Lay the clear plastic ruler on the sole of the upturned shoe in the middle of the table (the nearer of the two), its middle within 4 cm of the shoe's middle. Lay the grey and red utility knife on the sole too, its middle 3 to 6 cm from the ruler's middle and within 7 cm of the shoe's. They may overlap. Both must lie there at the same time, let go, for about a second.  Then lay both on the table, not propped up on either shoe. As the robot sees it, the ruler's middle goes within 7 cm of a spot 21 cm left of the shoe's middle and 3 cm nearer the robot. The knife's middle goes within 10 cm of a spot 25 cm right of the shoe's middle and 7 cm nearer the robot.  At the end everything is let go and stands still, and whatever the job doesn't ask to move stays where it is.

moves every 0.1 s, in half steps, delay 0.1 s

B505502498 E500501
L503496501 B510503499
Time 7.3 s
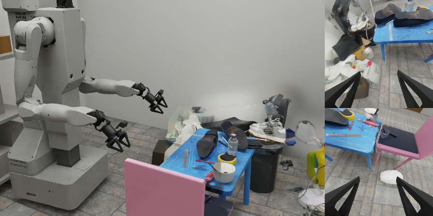C519 R457690618570563466468485406089e319657676 L509687756577561482466516407089e363657799 E500551

L503496501 B514504500
L502496499 B518506500
B519506500
B520507500
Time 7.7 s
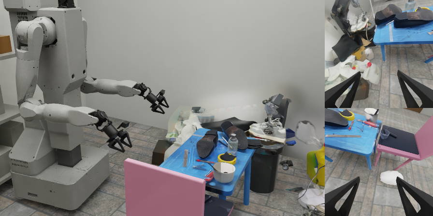C519 R460690618570563466468485406089e321657676 L512687755577561482466516407089e366657799 E500551

B520507500
B520507500
B520506500
B520506500
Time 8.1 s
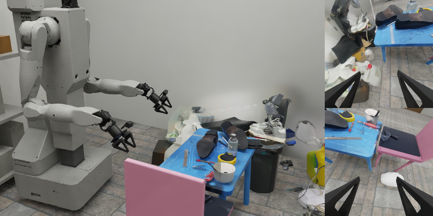C519 R465690618570563466468485406089e326657676 L517687755577561482466516407089e371657799 E500551

B520506500
B520506500
B520507500
B519507500
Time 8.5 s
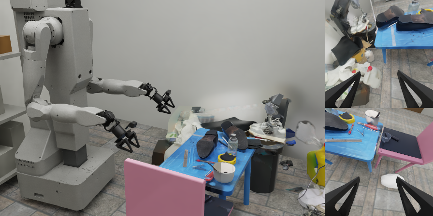C519 R470690617570563466468485406089e331657676 L522687754577561482466516407089e376657798 E500551

B519507500
B519507500
B520506500
B520506500
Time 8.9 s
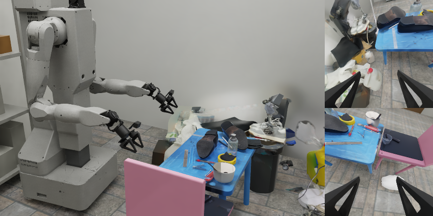C519 R475690617570563466468485406089e336657675 L527687754577561482466516407089e381657798 E500551

B520506500
B520507500
B520507500
B520507500
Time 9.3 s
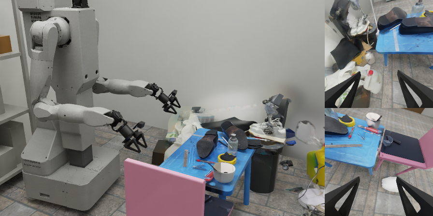C519 R480690617570563466468485406089e341657675 L532687754577561482466516407089e386657798 E500551

B520507500
B520507500
B519506500
B519506500
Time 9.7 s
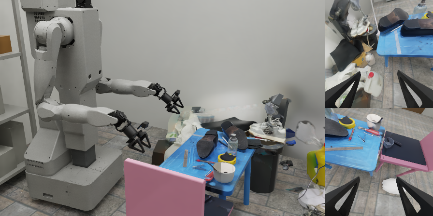C519 R485690617570563466468485406089e347657675 L537687754577561482466516407089e391657797 E500551

B519506500
B520507500
B520507500
B520507500
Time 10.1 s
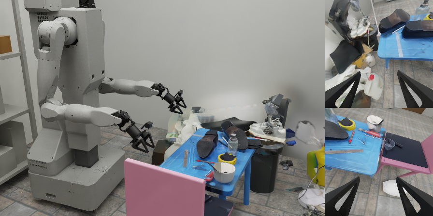C519 R490690616570563466468485406089e351657675 L542687753577561482466516407089e396657797 E500551

B520507500
B520506500
B520506500
B520506500
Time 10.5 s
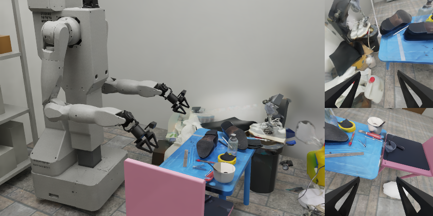C519 R495690616570563466468485406089e357657674 L547687753577561482466516407089e401657797 E500551

B520507500
B519507500
B519507500
B519507500
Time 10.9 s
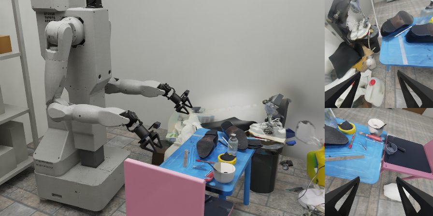C519 R500690616570563466468485406089e362657674 L552687753577561482466516407089e406657797 E500551

B520506500
B520506500
B520506500
B515505500
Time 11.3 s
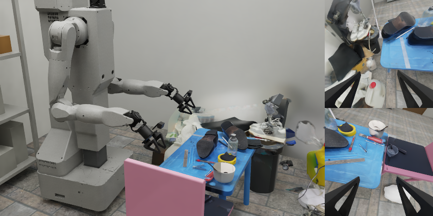C519 R505690615570563466468485406089e366657674 L557687753577561482466516407089e411657796 E500551

B510504500
B506503500
hold
hold
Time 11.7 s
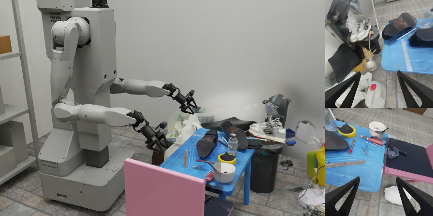C519 R508690615570563466468485406089e369657673 L560687752577561482466516407089e414657796 E500551

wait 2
B506501500
B511501500
B515501500
B518501500
B519501500
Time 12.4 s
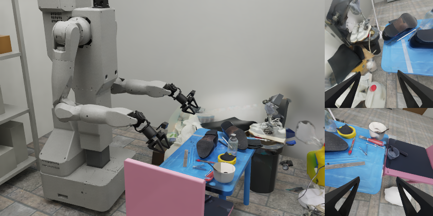C519 R510690615570563466468485406089e371657673 L562687752577561482466516407089e416657795 E500551

B519501500
B519501500
B519501500
B519501500
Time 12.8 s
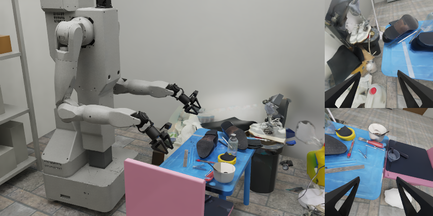C519 R515690613570563466468485406089e376657671 L566687750577561482466516407089e420657794 E500551

B519501500
B519501500
B519501500
B519501500
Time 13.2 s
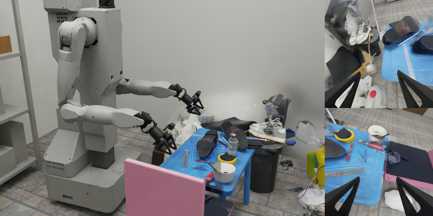C519 R519690611570563466468485406089e380657670 L570687749577561482466516407089e425657792 E500551

B519501500
B519501500
B514501500
B510501500
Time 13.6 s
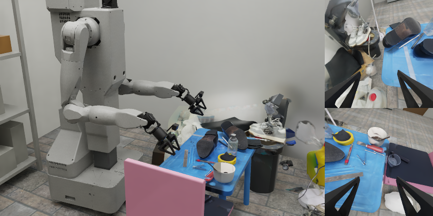C519 R523690610570563466468485406089e384657668 L575687747577561482466516407089e429657791 E500551

B506501500
hold
hold
hold
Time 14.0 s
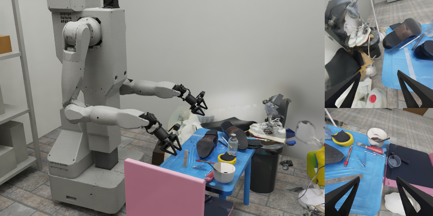C519 R525690609570563466468485406089e387657668 L576687746577561482466516407089e431657790 E500551

hold
R519504506505502507460 L495510487502500512463
R538508512511504513460 L489520474502500523463
R563504516517506517460 L489518464501500527476
R579502525520506520474 L491516457499502528500
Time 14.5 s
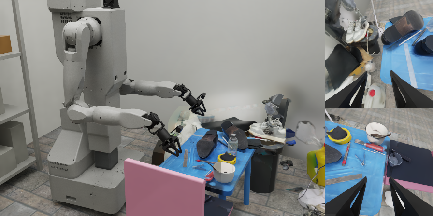C519 R527692609564570467467486407047e392656667 L574690745571569484465514407053e433656789 E500551

R584502527521506522489 L490520459500502530500
R584502527520506520500 L489522468503500531500
R550494514512502515500 L494508483503498520500e614442657
R536500489511504524500e541438311 L497506497507500525500e642434677
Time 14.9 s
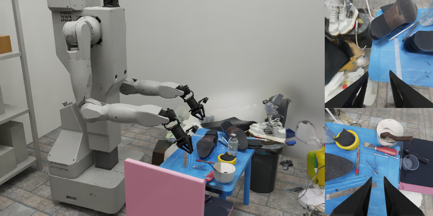C519 R543693619556579477466496406028e410653662 L571694734558579480462505408051e440654788 E500551

R541516477514508533500e574424316 L496518508512498534500e669418671
R561520491519506536500e605412337 L489528500513498542500e680408652
R584512502520502533500e632404366 L483534493513500548500e680402624
R574508499516502526500e618414396 L489528510514498544500e657410599
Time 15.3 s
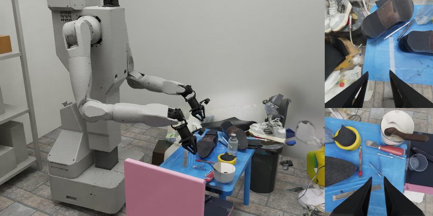C519 R549697620547587482465500406028e416646643 L570695729550584479460501408051e455648804 E500551

R578514498515498524500e623414422 L489534504515498535500e627426565
R577516496516496522500e623416441 L492534501513496525500e598442537
R576512494513496519500e617418460 L497528491509498514500e569460514
R561502493510498511500e592432467 L511506494
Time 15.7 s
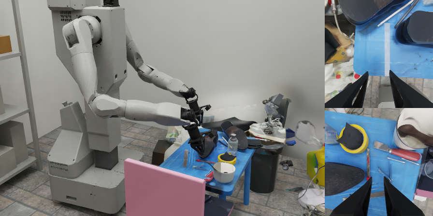C519 R558701625537592491468504405028e431637633 L565703726533593484460499408051e471640812 E500551

R557496499510496509500e581438477 L509498484
R547494496506496506500e567448486 L497508480e524482502
R540492492503498503500 L491514476e531478504
R530494502504500501500 L500502483
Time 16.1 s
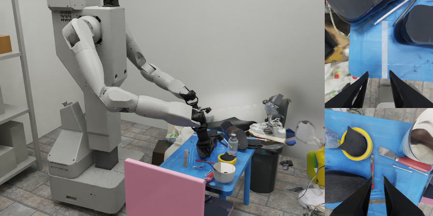C519 R567702625531595498470508405028e444627630 L563706722532593484460499408051e476638812 E500551

R521498512503498503500 L518492498
R514504516503496503500e527470492 L511498496
R515502514503496503500e528466488 L501506491501500497500e525478506
R521490499 L496508489e531474508
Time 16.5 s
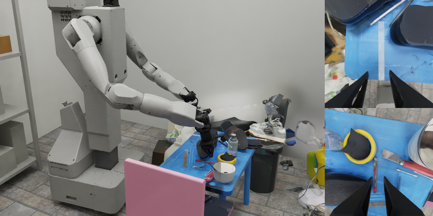C519 R570705629529596502472511404028e450624630 L564707720534593485461499408051e479636811 E500551

R524482485500502500500 L503498490
R515492495 L520486503
R508496504e512482492 L512492504
R503498509e505486490 L506498504e512486504
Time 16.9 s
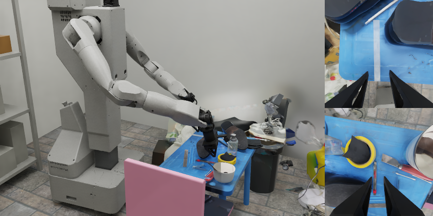C519 R573703626529596502471511405028e454620630 L563707717534593484460499408051e482634811 E500551

R503494501 L503498503e512488504
R503490490 L508494506
R501492491 L510492505
R499498496
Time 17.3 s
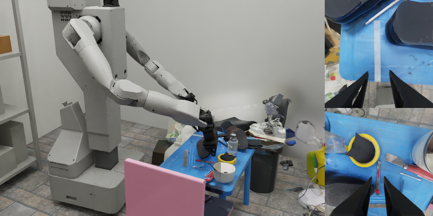C519 R573704629528596503472512405028e454619629 L564707717534593484460499408051e483633812 E500551

L496500499
R501496502
R501496502
hold
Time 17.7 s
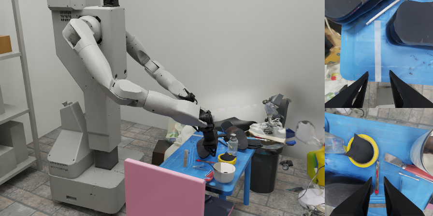C519 R573704628528596503472511405028e455619629 L564707718534593485460500408051e483633812 E500551

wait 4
R501502502 L500502500
R503508503 L500508500
R504508505 L500508500
R505508507e511484496 L499508496e518484504
R507508514502498499500e514482497 L499508496e520480503
R509500507 L503500497
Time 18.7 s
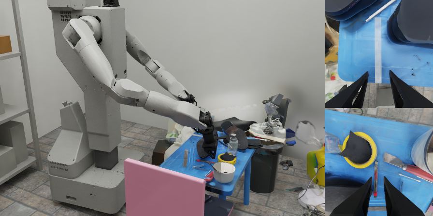C519 R572707629528596503472511405028e456618629 L562711717534593485460500408051e484632812 E500551

R509498497 L512498504
R507506502 L506504500
R501510504 L501508497e513488500
R503510514e511486502 L499508498e515486499
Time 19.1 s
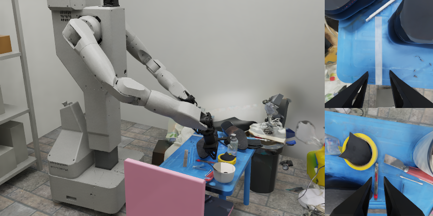C519 R574708627528596503472512405028e458616630 L564712718534593486461500408051e486631812 E500551

R505510515e514484503 L501504496499500503500
R508502506 L509500501
R510498499 L504504499
R505504502 L499508496
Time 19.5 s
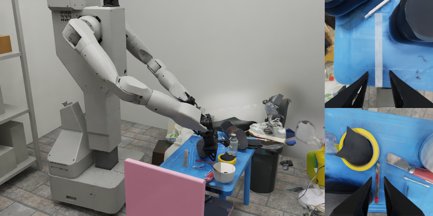C519 R574711629528596503472512405028e459615631 L564714719534593486461500408051e488630812 E500551

R503508508 L499510496e508490499
R501510510 L498510494e510490499
R501512510 L500506494
R503510508e511490507 L508504497
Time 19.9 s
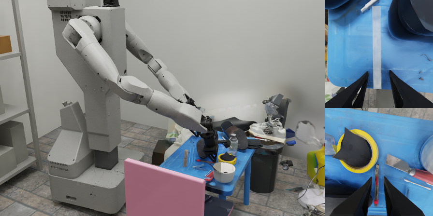C519 R574713629529596504472512405028e461615632 L563717718533593486460500408051e489630811 E500551

R502510506e510488505 L501508497
R506504504 L499510498
R508502504 L498510494
R500500500 L500500500
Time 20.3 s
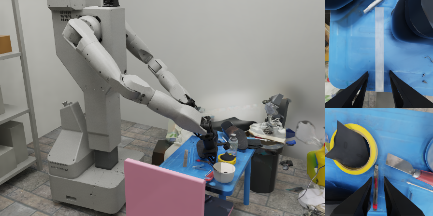C519 R574716629528596503472512405028e462614634 L564717719534593486461501408051e489629811 E500551

R500500500 L500500500
L498500501
L497498497
L495496498
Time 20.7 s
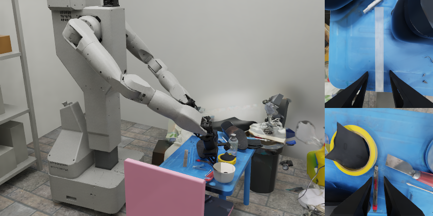C519 R574716628529596504472512405028e463614634 L564717719534593486461500408051e489629811 E500551

R501496504 L495496498
R501496504 L497496499
R501498504 L497498497
R501498504 L497498497
L497498497
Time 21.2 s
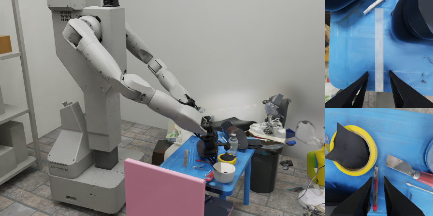C519 R574716629529596504472512405028e463614635 L564717719534593486461500408051e489629811 E500551

L497498497
L497498497
L497498499
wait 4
R499498498492502503500
R500502500484502504500 L500500500
R501504510490502501500 L500504500
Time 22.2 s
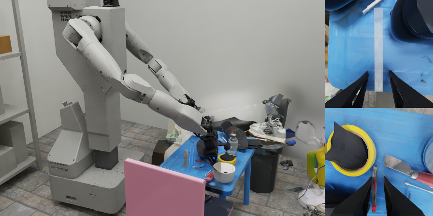C519 R574716627527596499471508405028e463614635 L564717718534593485461500408051e489629811 E500551

R504506518 L501504502
R501506510500500500495 L501504504502500499495
R498508501501500502495 L501504504502500499495
R498504501500500500494 L501504504502498499494
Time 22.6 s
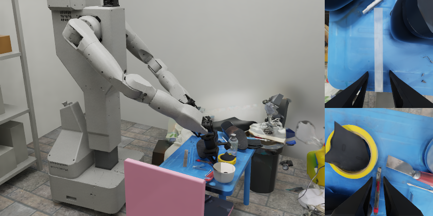C519 R575717629527596497471505405025e464614638 L564717719534593486461500408049e489629811 E500551

R499502503500500500494 L500504500500498500494
R498502501500500500494 L500504500500500500494
R496500501500500500494 L499504498500500500494
R496500501498500501494 L499504496499500503494
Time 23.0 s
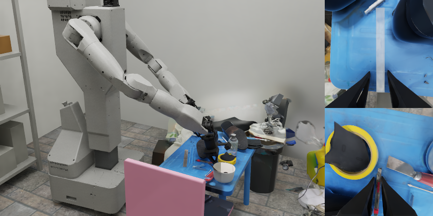C519 R575717629527596497471505405016e465614639 L564717719535593487461502408040e489629811 E500551

R496502499500500500494 L499504496499500503494
R496502501503500501495 L497504497498500501494
R497500503501500502495 L499502496498500501494
R498500501500500500495 L496502495498500501494
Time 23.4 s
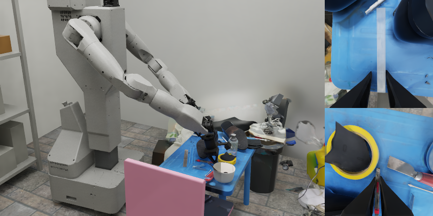C519 R575717629528596497471505404011e465614639 L565717720534593487461502408032e489629811 E500551

R497500499498500501507 L496504495498500501494
L495502493498500501494
L495502491496500501494
L495502491496500501494
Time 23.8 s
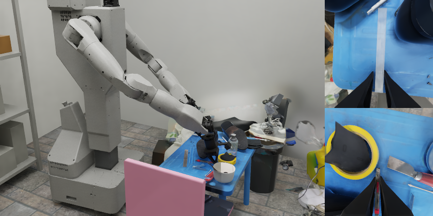C519 R575717629527596497471505404011e465614639 L565717720535593488461503408024e489629811 E500551

L494502489496500501494
L492504488496500501494
L492502488496500501494
L492502488496500501495
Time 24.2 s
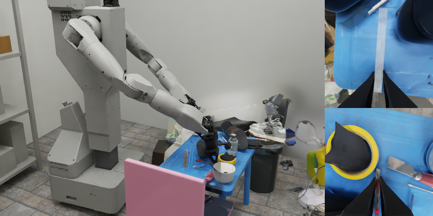C519 R575717629527596497471505404011e465614639 L565717721535593489461503408020e489629811 E500551

L492504488494500502507
L491502486
L492500488
L492498488
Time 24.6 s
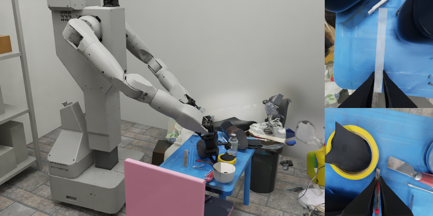C519 R575717629527596497471505404011e465614639 L565717721535593489461503408020e489629812 E500551

L492494488
R500500500 L500500500500500500500
L500500500
R498498501
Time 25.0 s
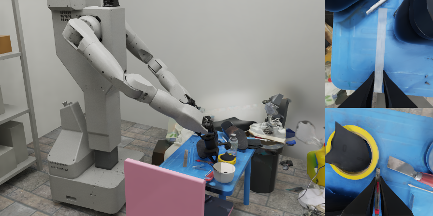C519 R575717629527596497471505404011e465614639 L565717720535593487461501408020e489629812 E500551

R498496501
hold
hold
hold
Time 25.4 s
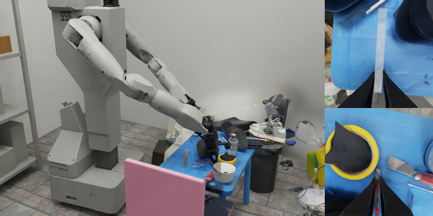C519 R575717629527596495471504404011e465614639 L565717720535593487461501408020e489629812 E500551

hold
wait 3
R498498501500500500505
hold
hold
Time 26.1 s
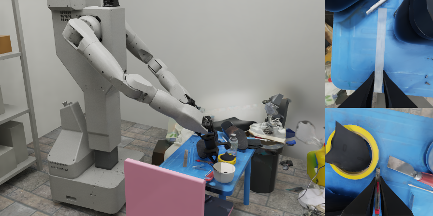C519 R575717629527596496471504404011e465614638 L565717720535593487461501408020e489629812 E500551

hold
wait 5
R494492489 L506494511
R490486478 L512490521
R487472471 L507468521
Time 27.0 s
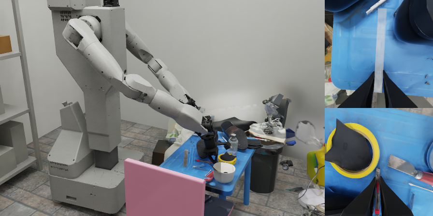C519 R574717630527596497472504404011e464615637 L565717720535593486461501408020e489629812 E500551

R487460464 L504446518
R498458475 L498426507
R505462485 L496420501
R511468494 L494430502
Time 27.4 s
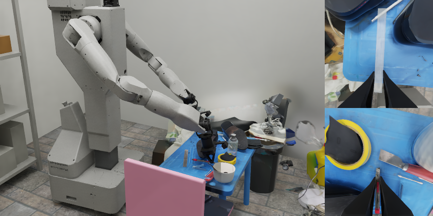C519 R570714625526597496471503404011e458614628 L565708721535593486462501408020e490627816 E500551

R514462503e502476476 L490440484e517476513
R515458499e500474470 L487442469501502496500e522478501
R517454489500502494500 L490442459500504494500
R520450480500508489500 L496450442499506490500
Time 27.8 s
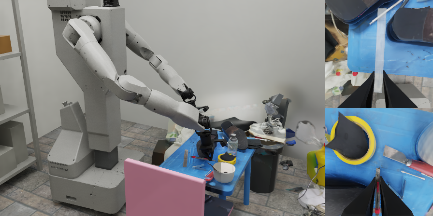C519 R569711628525597498472505404011e457613625 L561699719534593487460502408020e491624818 E500551

R515458482502512489500 L490472431500506489500
R509466490503510490500 L483484428500508489500
R507472495503510490500e486486473 L479490425499508490500e516502456
R508470497504510488500e485484471 L486490426500508487500e515502454
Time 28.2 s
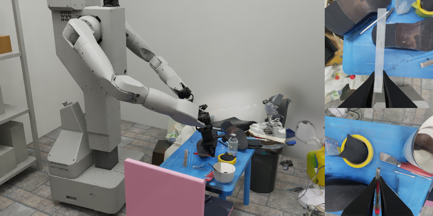C519 R571704626530595498466509406011e454612620 L557695706539591484456503410020e493626812 E500551

R510464492502510489500 L497484431500506487500
R514458485502512489500 L502488440500504489500
R515460488502510489500 L496496446500504494500
R511468494503508490500 L496502459
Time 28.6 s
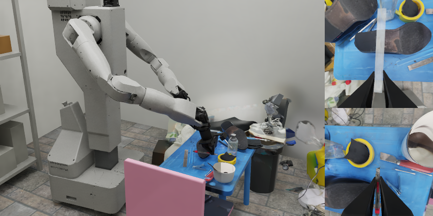C519 R571700626536593498461513409011e451611616 L555695693544588482453506412020e494628804 E500551

R505476496502506493500 L499500468501500496500
R504480494501504496500 L503494478
R510482492 L506498487
R512482492 L508504493
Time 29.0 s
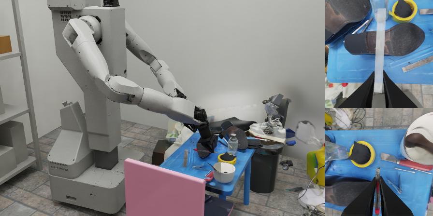C519 R570699626538593498459515410011e449611614 L553696687545587481452506413020e494629798 E500551

R513484493 L511508494
R513484493 L508506493
R513484493 L506504492
R508488497e506484494 L507502491
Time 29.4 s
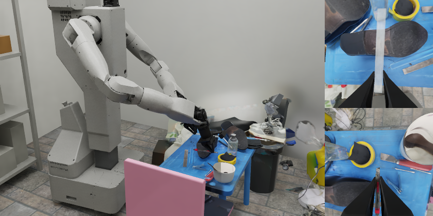C519 R571698626538592498458515410011e449611614 L554699686546587482452507412020e494630796 E500551

R506490498e506484494 L509500495
R506488494 L508496497
R505492496 L506492498
L506490500
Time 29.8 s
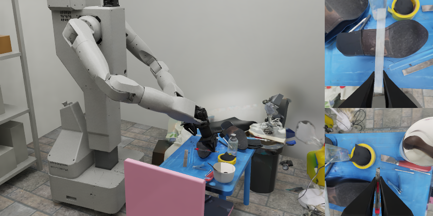C519 R572697626539592498458516411011e450610614 L554701686545587482452507412020e494630795 E500551

L506490500
L506492500
L504494501
L503496501
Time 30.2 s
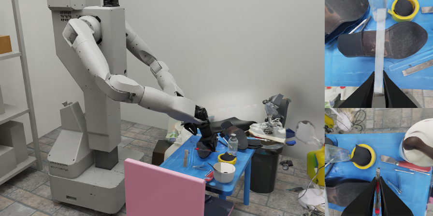C519 R572697626539592498458516411011e450610614 L554700685546587482452507412020e494630795 E500551

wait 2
L506502494
L512508487
L515510484501500497500
L512508481
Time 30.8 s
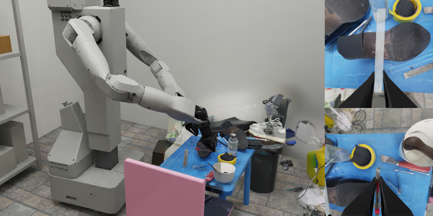C519 R572697625539592498458516411011e450610613 L556701685547587483453508412020e494630793 E500551

L504504488
L500500494
L499498498500500500532
L500498500500500500532
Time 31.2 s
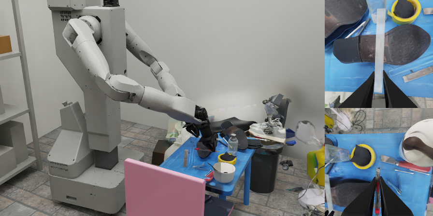C519 R572697625539592498458516411011e450610613 L557702683547586483453509412025e495630791 E500551

L500498500500500500522
L500498500500500500505
hold
hold
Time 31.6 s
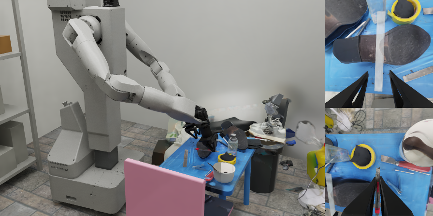C519 R572697625539592498458516411011e450610613 L557702683547586483453509412051e495630791 E500551

hold
L498476501
L495456504
L496438518
L506432540e500488549
L512452545e499488545
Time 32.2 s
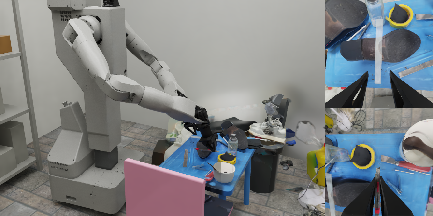C519 R572697625539592498458516411011e450610613 L556694683547586482452508413051e495629794 E500551

R500494517 L513476555
R501492532 L507498568
R500492540 L507496566
R501490555 L516496575
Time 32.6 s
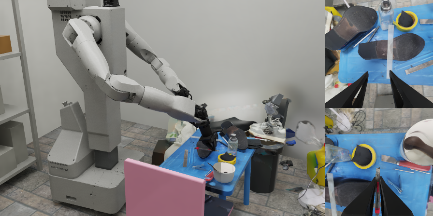C519 R572696627539592497457515411011e450610614 L560688693548586482452508412051e496626803 E500551

R502488570 L518494574
R502490578 L515496567
R502490584 L517498570
R502490582 L516496573
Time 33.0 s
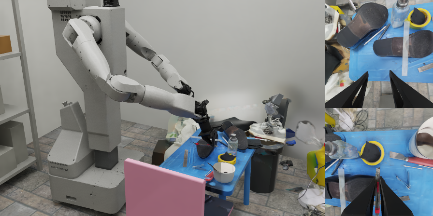C519 R572694637539592497457515411011e451611616 L564687706548586482453508412051e496622814 E500551

R504488575 L514494569
R506498570 L510498545
R508504559 L500500517
R507508550 L490500497e508486504
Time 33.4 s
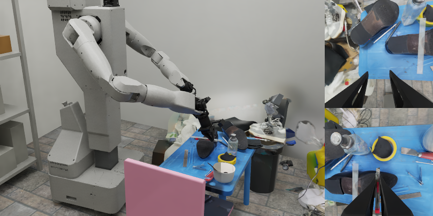C519 R574693650539592497458515411011e453613619 L568686717548586484454509412051e495618822 E500551

R504508541 L489500493e511486502
R501506527 L497496497
R502510516 L510486499
R503514509 L500496500
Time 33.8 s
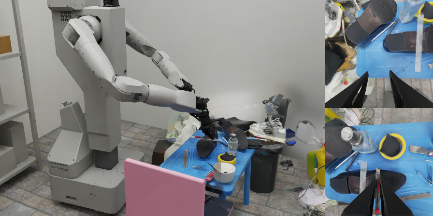C519 R575693656540592498458516411011e455614623 L566687716547586483453508412051e496618822 E500551

R504514511 L492504501
R504514516 L494502500
R504514518
R505514515e512494510 Le511484502
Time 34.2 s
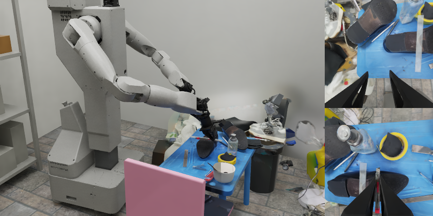C519 R576696656539592498457516411011e456614625 L566687716547586483452509413051e496617822 E500551

R502508512e510490505 L502496499e511482502
R501500508 L507492502
R508490504 L506490500
R508490504
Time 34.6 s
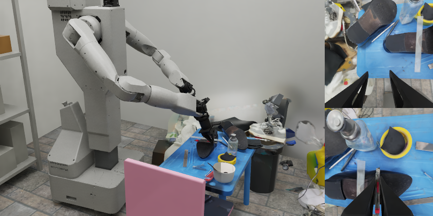C519 R575699658538592497458515411011e457614626 L566687716547586483453508412051e498616822 E500551

R502494506 L494504500
R500498506
hold
L503496501
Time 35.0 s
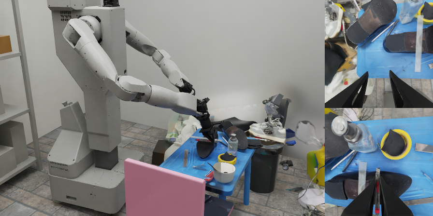C519 R576699658539592497458515411011e457614626 L566687716547586483452509413051e498616822 E500551

hold
hold
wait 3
R499504498497504499500
R499510496497506499500
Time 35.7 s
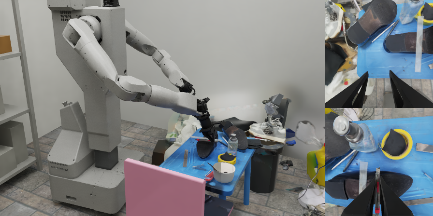C519 R576698658539592497458515411011e458614627 L566687716547586483452509412051e498616822 E500551

R498512501500506500500
R496514501501506502500
R498508501
hold
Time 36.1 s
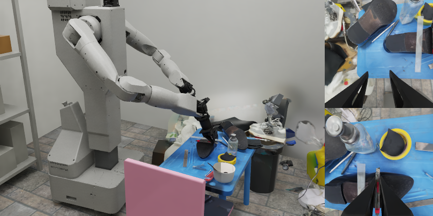C519 R576700658539592495454515412011e458615628 L566687716547586483452509412051e498616822 E500551

R501496502500500500524
R498498501500500500524
R500498500500500500516
hold
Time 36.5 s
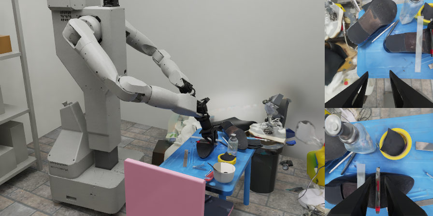C519 R576701658539592495454515412033e458615628 L566687716547586483452509412051e498616822 E500551

hold
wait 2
R489476506
R480454509
R471458519
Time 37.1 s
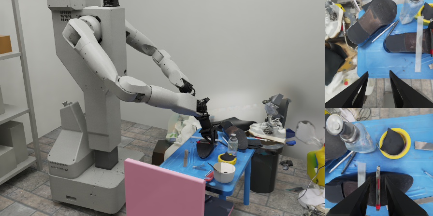C519 R575698659539592495454515412034e457615627 L566687716547586483452509412051e498616822 E500551

R468480505
R465498504
R468502505e487490477
R475500507e493486479
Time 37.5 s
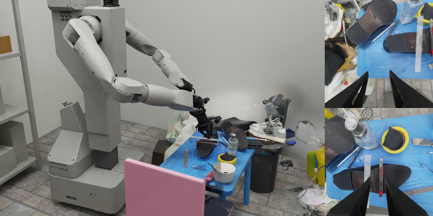C519 R570694662540592495454516413034e453615623 L566687716547586483452509412051e498616822 E500551

R484494502
R495484498
R491486499
R485494501
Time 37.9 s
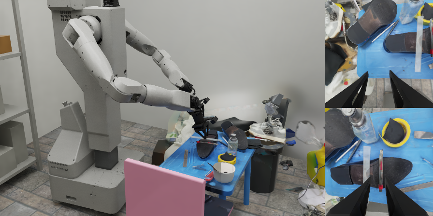C519 R566694664539592495454515412034e452614620 L566687716547586483452509412051e498616822 E500551

R487496500
R492498496
R494500496e501488491
R497498497e504488492
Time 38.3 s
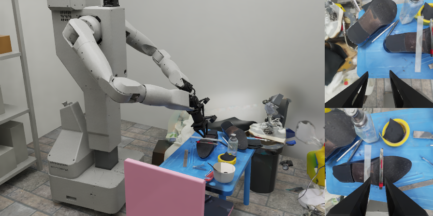C519 R565694665540592495454515413034e451614619 L566687716547586483452509412051e498616822 E500551

R498496494
R502492495
R501496497
hold
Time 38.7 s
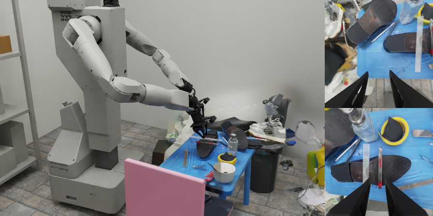C519 R565694664539592495454515413034e451613619 L566687716547586483452509412051e498616822 E500551

hold
hold
hold
hold
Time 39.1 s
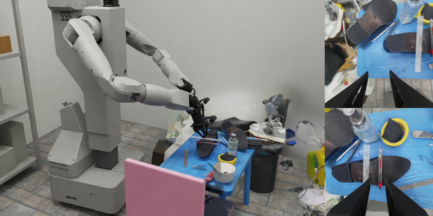C519 R565694664539592495454515413034e451613619 L566687716547586483452509412051e498616822 E500551

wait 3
R502510499
R504524499501500502500
R503526497
R504522505
R502522512
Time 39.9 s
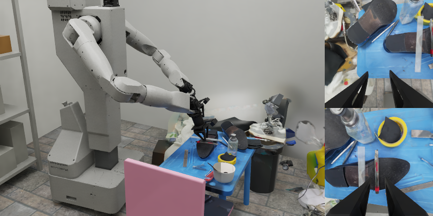C519 R566697662539592495452515413034e452614620 L566687716547586483452509412051e498616822 E500551

R501526510503498501500
R500526506
R499524503
R500524506
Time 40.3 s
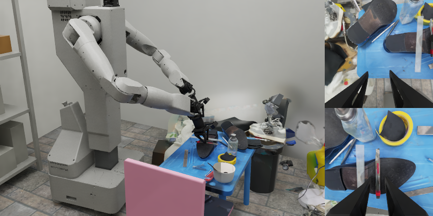C519 R567701663539592496453516413034e453615622 L566687716547586483452509412051e498616822 E500551

R499524509
R499520509
R497514510
R495510510
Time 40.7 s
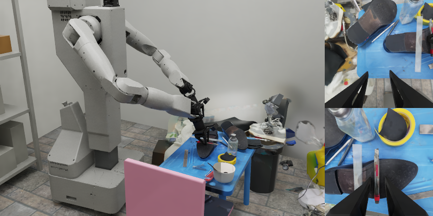C519 R567704662539592496453516413034e453616623 L566687716547586483452509413051e498616822 E500551

R494506506
R491504505
R491502503499500503495
R493502505501500502495
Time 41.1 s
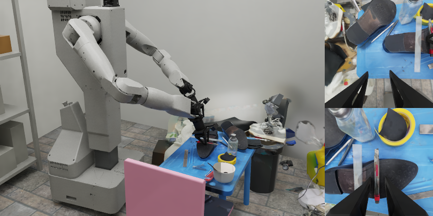C519 R567704662539592496453516413033e453616624 L566687716547586483452509413051e498616822 E500551

R494504506501498502494
R495504504500498500494
R495504504498498501494
R492504503499500503494
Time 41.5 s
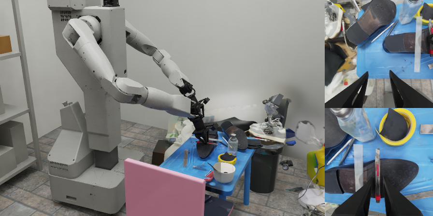C519 R567703663539592497453517413024e453616624 L566687716547586483452509413051e498616822 E500551

R493504505501500502494
R494504502500500500494
R496502499500500500494
R496502501501500502494
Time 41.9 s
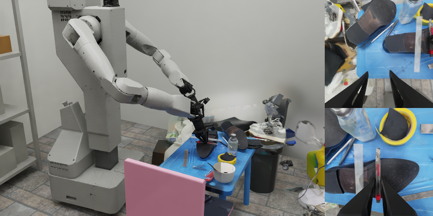C519 R567704663539592497453517413016e453616624 L566687716547586483452509413051e498616822 E500551

R496502501501500502494
R497502499499500503495
R497502497498500501495
R497500497498500501495
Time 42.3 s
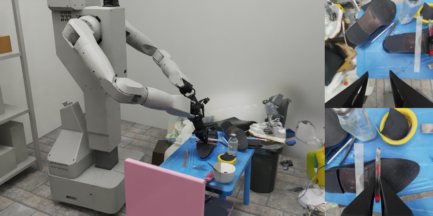C519 R567704663539592497453517413011e453616624 L566687716547586483452509413051e498616822 E500551

R497500497500500500495
R497500499500500500507
hold
hold
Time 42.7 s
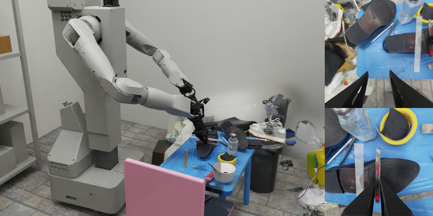C519 R567704663539592497453517413011e453616623 L566687716547586483452509413051e498616822 E500551

hold
R500500500
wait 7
R488476490
R477452483
R464450460
R468454435497500499500
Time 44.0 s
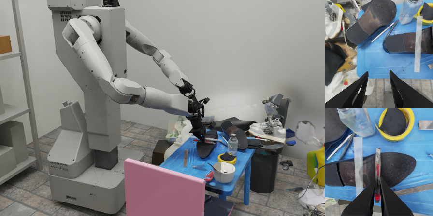C519 R562701663537593497454516412011e450615620 L566687716547586483452509413051e498616822 E500551

R465460427496500501500
R484466450
R486474456499498498500
R481480454498496501500 Le509486501
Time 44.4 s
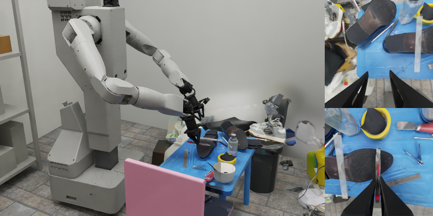C519 R553699651534594494454512412011e442612610 L566687716547586483452509413051e498616822 E500551

R473482444497494503500 Le510486503
R484482444 L504494501
R483482440496500499500 L502492493
R480480444497498499500 L494500483
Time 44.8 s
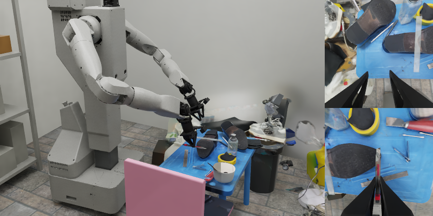C519 R546700643531595494456508411011e437610604 L566687715547586482452508413051e499615822 E500551

R474480439498496501500 L490502478501502502500
R484482450 L491502480
R484482444496498499500 L491500476
R480482444496496499500 L491500469503502503500
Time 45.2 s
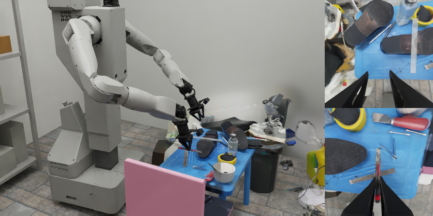C519 R539700633528596493457505410011e431607599 L566686712547586482452508413051e500616820 E500551

R472482440496496501500 L486502461
R485482448 L488498466
R489492445496500499500 L488500466501502502500
R485504446496496501500 L486502460e518494468
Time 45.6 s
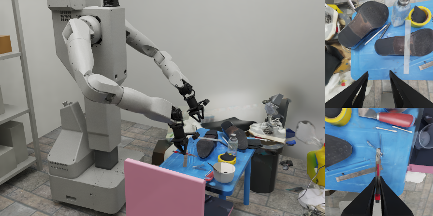C519 R532701624525596491459502409011e426604594 L564686706546587482451508413051e501617815 E500551

R477512442497496503500 L486502454503502503500e520494461
R491500457 L492494460
R503516461 L492490454501502502500
R508538476 L487498447501504504500
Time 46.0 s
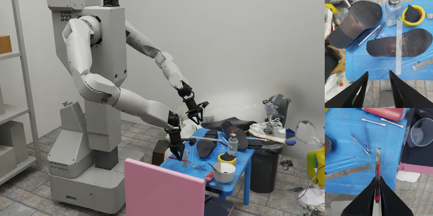C519 R527705615523597489462499408011e423603593 L562687699544588482449508414051e503618809 E500551

R510534488 L488502455
R511526502 L484502449501504504500
R521514505 L482508451e518492455
R525508504 L484510455e519488457
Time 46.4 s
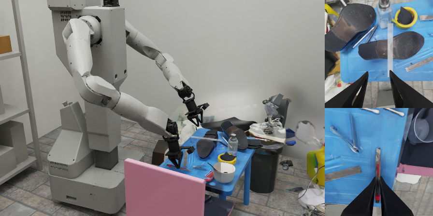C519 R525715612521597489462498408011e423606594 L560688691542589482448508415051e504619802 E500551

R525494504 L491500469
R522488503 L499502479
R522486501 L498510484
R522488501 L495518487e510490481
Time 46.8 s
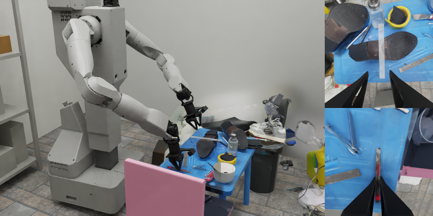C519 R526717612522597489461498408011e424607596 L558689684541589482447507415051e506618796 E500551

R522486501 L493516488e512486485
R523486500 L494508483
R523488500500500494500 L501502485
R523488500500500494500 L498506488
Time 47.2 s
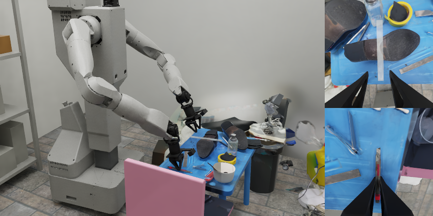C519 R526717612522597489462499408011e424607596 L557692683541590483447508415051e507618794 E500551

R523488500500500494500 L493510488
R523488500500500494500 L495508491
R523488500500500494500 L494504496e509488495
R523488500500500494500 L496502499e508488499
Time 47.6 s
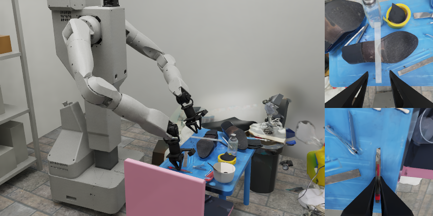C519 R526717612522597490462499408011e424607596 L557693681542589483448508415051e507618792 E500551

R522488501500500494500
R523488500500500494500 L504494499
R523488498500500494500
R523488500500500494500
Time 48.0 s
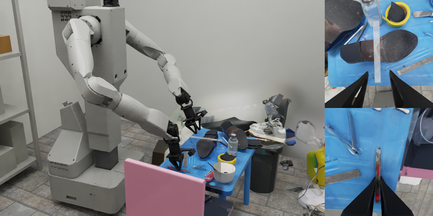C519 R526717612522597490462499408011e424607596 L556693680541589483447508415051e508618791 E500551

R523488500500502494500
R522488501500502494500
R522488501500502494500
R522488501500500494500
R523488500500500494500
R523488500500502494523 L501508504
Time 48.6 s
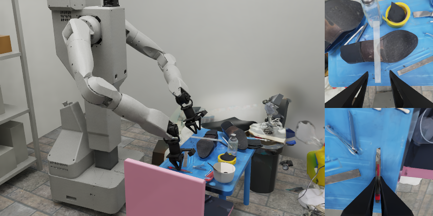C519 R526717612522597490462499408011e424607596 L556694681542589483447508415051e508617791 E500551

R522488501500502494523 L504516505
R523488504501500491516 L505524507502498499500
R526490514503500490500 L503524508502496499500
R525468516503500490500 L499524503
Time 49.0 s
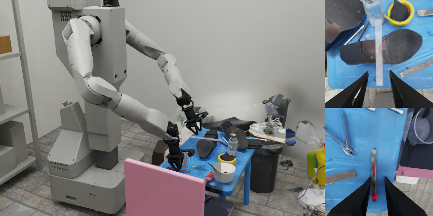C519 R525717610521597488462497408032e424607595 L558696682542589484448509415051e508618791 E500551

R521448516504500492500 L494526502
R503426514 L494528502
R490414497 L496526501
R500430483500502494500 L496518499e502494495
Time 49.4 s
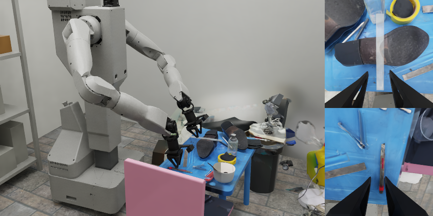C519 R523712616522597490463499407034e422605593 L559701682542589484449509414051e507619790 E500551

R493440486498502494500 L494512500e505492496
R483446495 L496508499
R483444511502500495500 L507498495
R495460498 L505496496
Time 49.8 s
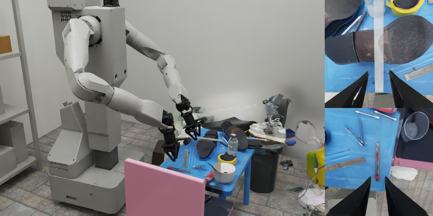C519 R519702615523597489463498407034e416601588 L557705683541590485449509415051e507619790 E500551

R497468491 L499496496
R496470495 L499496498
R494468500 L499496496
R495472498 L499496498
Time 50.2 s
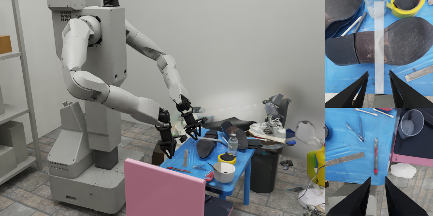C519 R515700614523597489463498407034e412598586 L558705683542590485449509414051e507619789 E500551

R499472496 L499496498e510486498
R501474497 Le510486498
R502474499 L504494499
R501474497 L502494499
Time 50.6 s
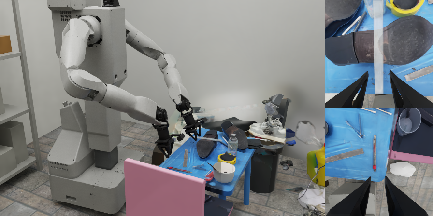C519 R512698614523597489462498407034e410597585 L558705683542589484449509414051e508618789 E500551

R506476498e500476489
R511478496e505480492 L496502501500500500495
R519476495 L498500501500500500495
R526470497502500493500 L500498500500498500494
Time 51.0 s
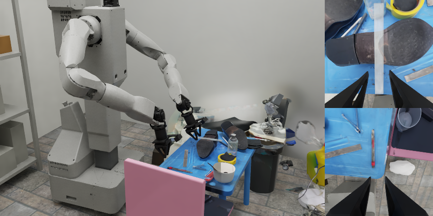C519 R509698614522597488462497407034e409595584 L558705683542589484449509414048e508617789 E500551

R521476499 L500496500500500500494
R518480498 L500496500500500500494
R514484497 L502496499500500500494
R508490499 L500498500500500500494
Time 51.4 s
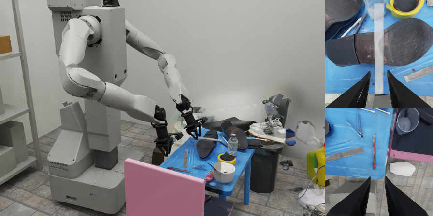C519 R511696614523597489462499407034e409594583 L558705683542589484449509414040e508617789 E500551

R503494501 L501498502500500500494
R502496499 L500498500500500500494
L500498500500500500494
L500498500500500500494
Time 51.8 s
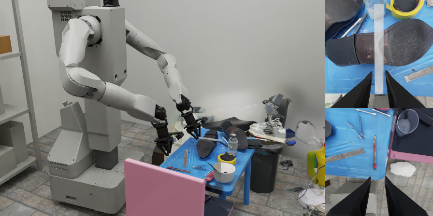C519 R511695614524597489462499407034e409594583 L558705683542589484449509414030e508617789 E500551

L500498500500500500494
L500498500500500500494
L500498500500500500494
L500498500500500500494
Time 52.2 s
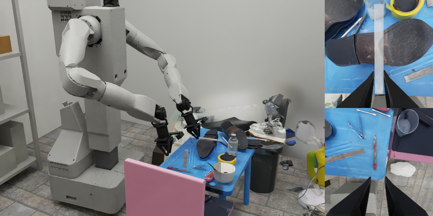C519 R512695614524597489462499407034e409594583 L558705683542589484449509414022e508617789 E500551

L500498500500500500494
L500498500500500500494
L500498500500500500495
L500498500500500500507
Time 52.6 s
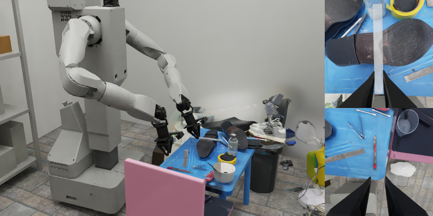C519 R512695614524596489462499407034e409594583 L558705683542589484449509414019e508617789 E500551

hold
hold
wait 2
L494472506
L490448512
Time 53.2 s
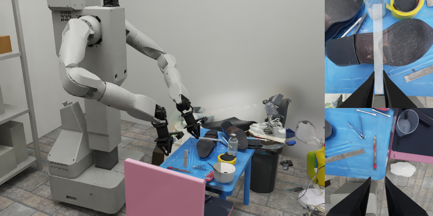C519 R512695614524596489462499407034e409594583 L557704682542589484449509414019e508617790 E500551

L493426539
L510418569
L522448590503506501500
L526478590503516508500
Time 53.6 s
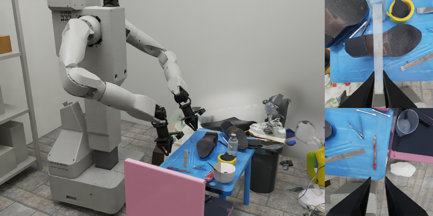C519 R511695614524596489462499407034e409594583 L555692688541590482447507415019e510613799 E500551

L521494571503514508500
L523494568503510503500
L520496567501512504500
L518498574502514506500
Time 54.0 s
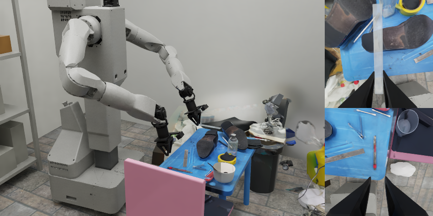C519 R512695614524596489462499407034e409594583 L559692702535591479439505421019e511606812 E500551

L520496556503506501500
L526494561503504501500
L518498562501510504500
L520498574502512506500
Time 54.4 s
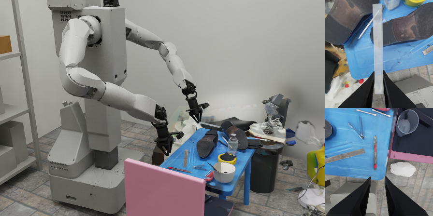C519 R512695614524596489462499407034e409594583 L561692713530593477434503425019e510602821 E500551

L522496560503506501500
L524498560503508503500
L521502563503516508500
L520502567503516508500
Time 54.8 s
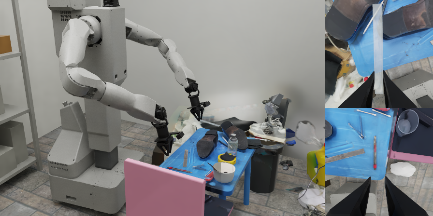C519 R512695614524596489462499407034e409594583 L563693724524594475427500431019e509597828 E500551

L533516573504508501500
L531532569
L520542556503502501500
L512550532
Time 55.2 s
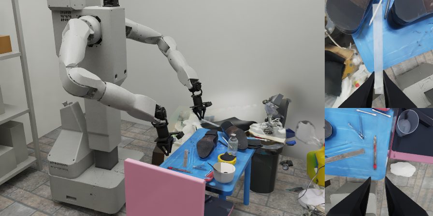C519 R512695614524596489462499407034e409594583 L568698737521595475423500436019e508594832 E500551

L508552516e485534488
L501550504e484540485
L487540500
L488536502
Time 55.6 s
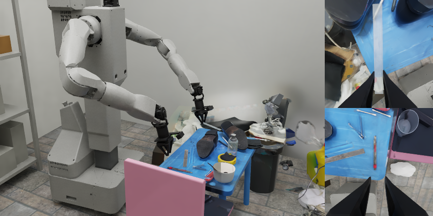C519 R512695614524596489462499407034e409594583 L571706740521595475423500436019e507598830 E500551

L498526501
L504520501
L499516498
L497516499
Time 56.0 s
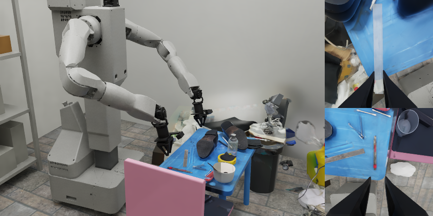C519 R512695614524596489462499407034e409594583 L570711740520595476423500436019e506601828 E500551

L498516501
L498514501e490514495
L498514501e490516497
L492518503
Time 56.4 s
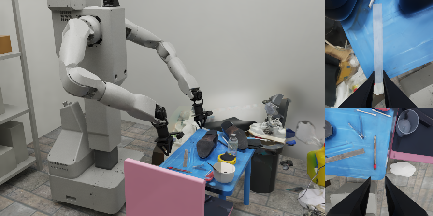C519 R512695614524596489462499407034e409594583 L571714739521595475423500437019e506603827 E500551

L491514503
L494504502
hold
hold
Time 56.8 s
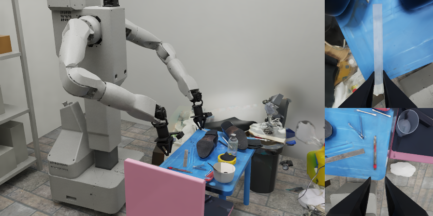C519 R512695614524596489462499407034e409594583 L570716740520595476423500437019e505604827 E500551

hold
L500498500500500500533
L500498500500500500533
L498498501500500500522
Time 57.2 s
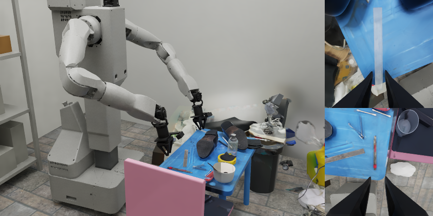C519 R512695614524596489462499407034e409594583 L570716740520595476423500437038e505604827 E500551

hold
hold
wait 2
L499478503
L497458503
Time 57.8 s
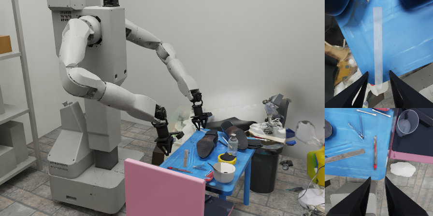C519 R512695614524596489462499407034e409594583 L569716740520595475423500437051e505604827 E500551

L488434509
L488422521
L478422533
L470430541
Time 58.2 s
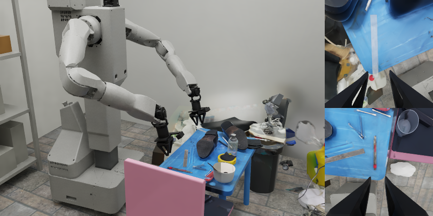C519 R512695614524596489462499407034e409594583 L565705740519595475422499437051e503599834 E500551

L458442549
L455448552
L472468535
L492486518
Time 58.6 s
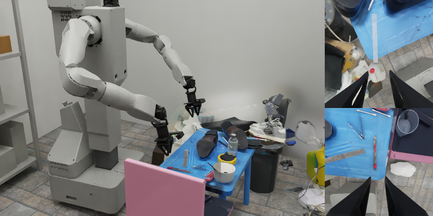C519 R512695614524596489462499407034e409594583 L558694748520595475422499437051e499593845 E500551

L500498506
L497498497
hold
hold
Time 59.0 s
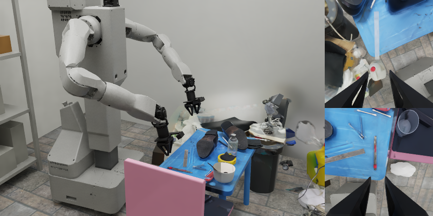C519 R512695614524596489462499407034e409594583 L558694750520595475423500437051e498591847 E500551

hold
hold
hold
hold
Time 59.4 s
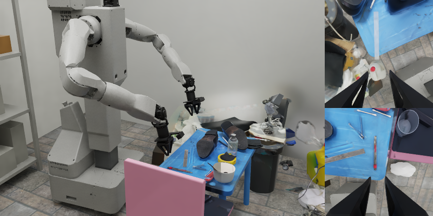C519 R512695614524596489462499407034e409594583 L558694750520595475423500437051e498591847 E500551

hold
hold
hold
hold
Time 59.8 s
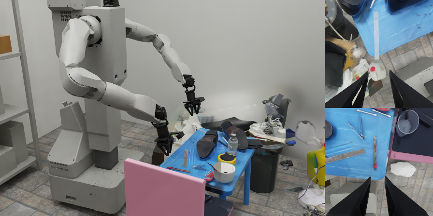C519 R512695614524596489462499407034e409594583 L558694750520595475423500437051e498591847 E500551

hold
hold
hold
hold
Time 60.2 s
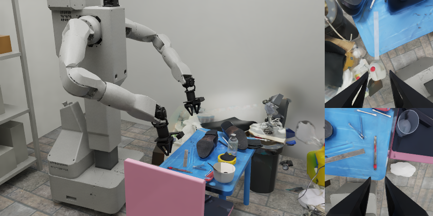C519 R512695614524596489462499407034e409594583 L558694750520595475423500437051e498591847 E500551

done
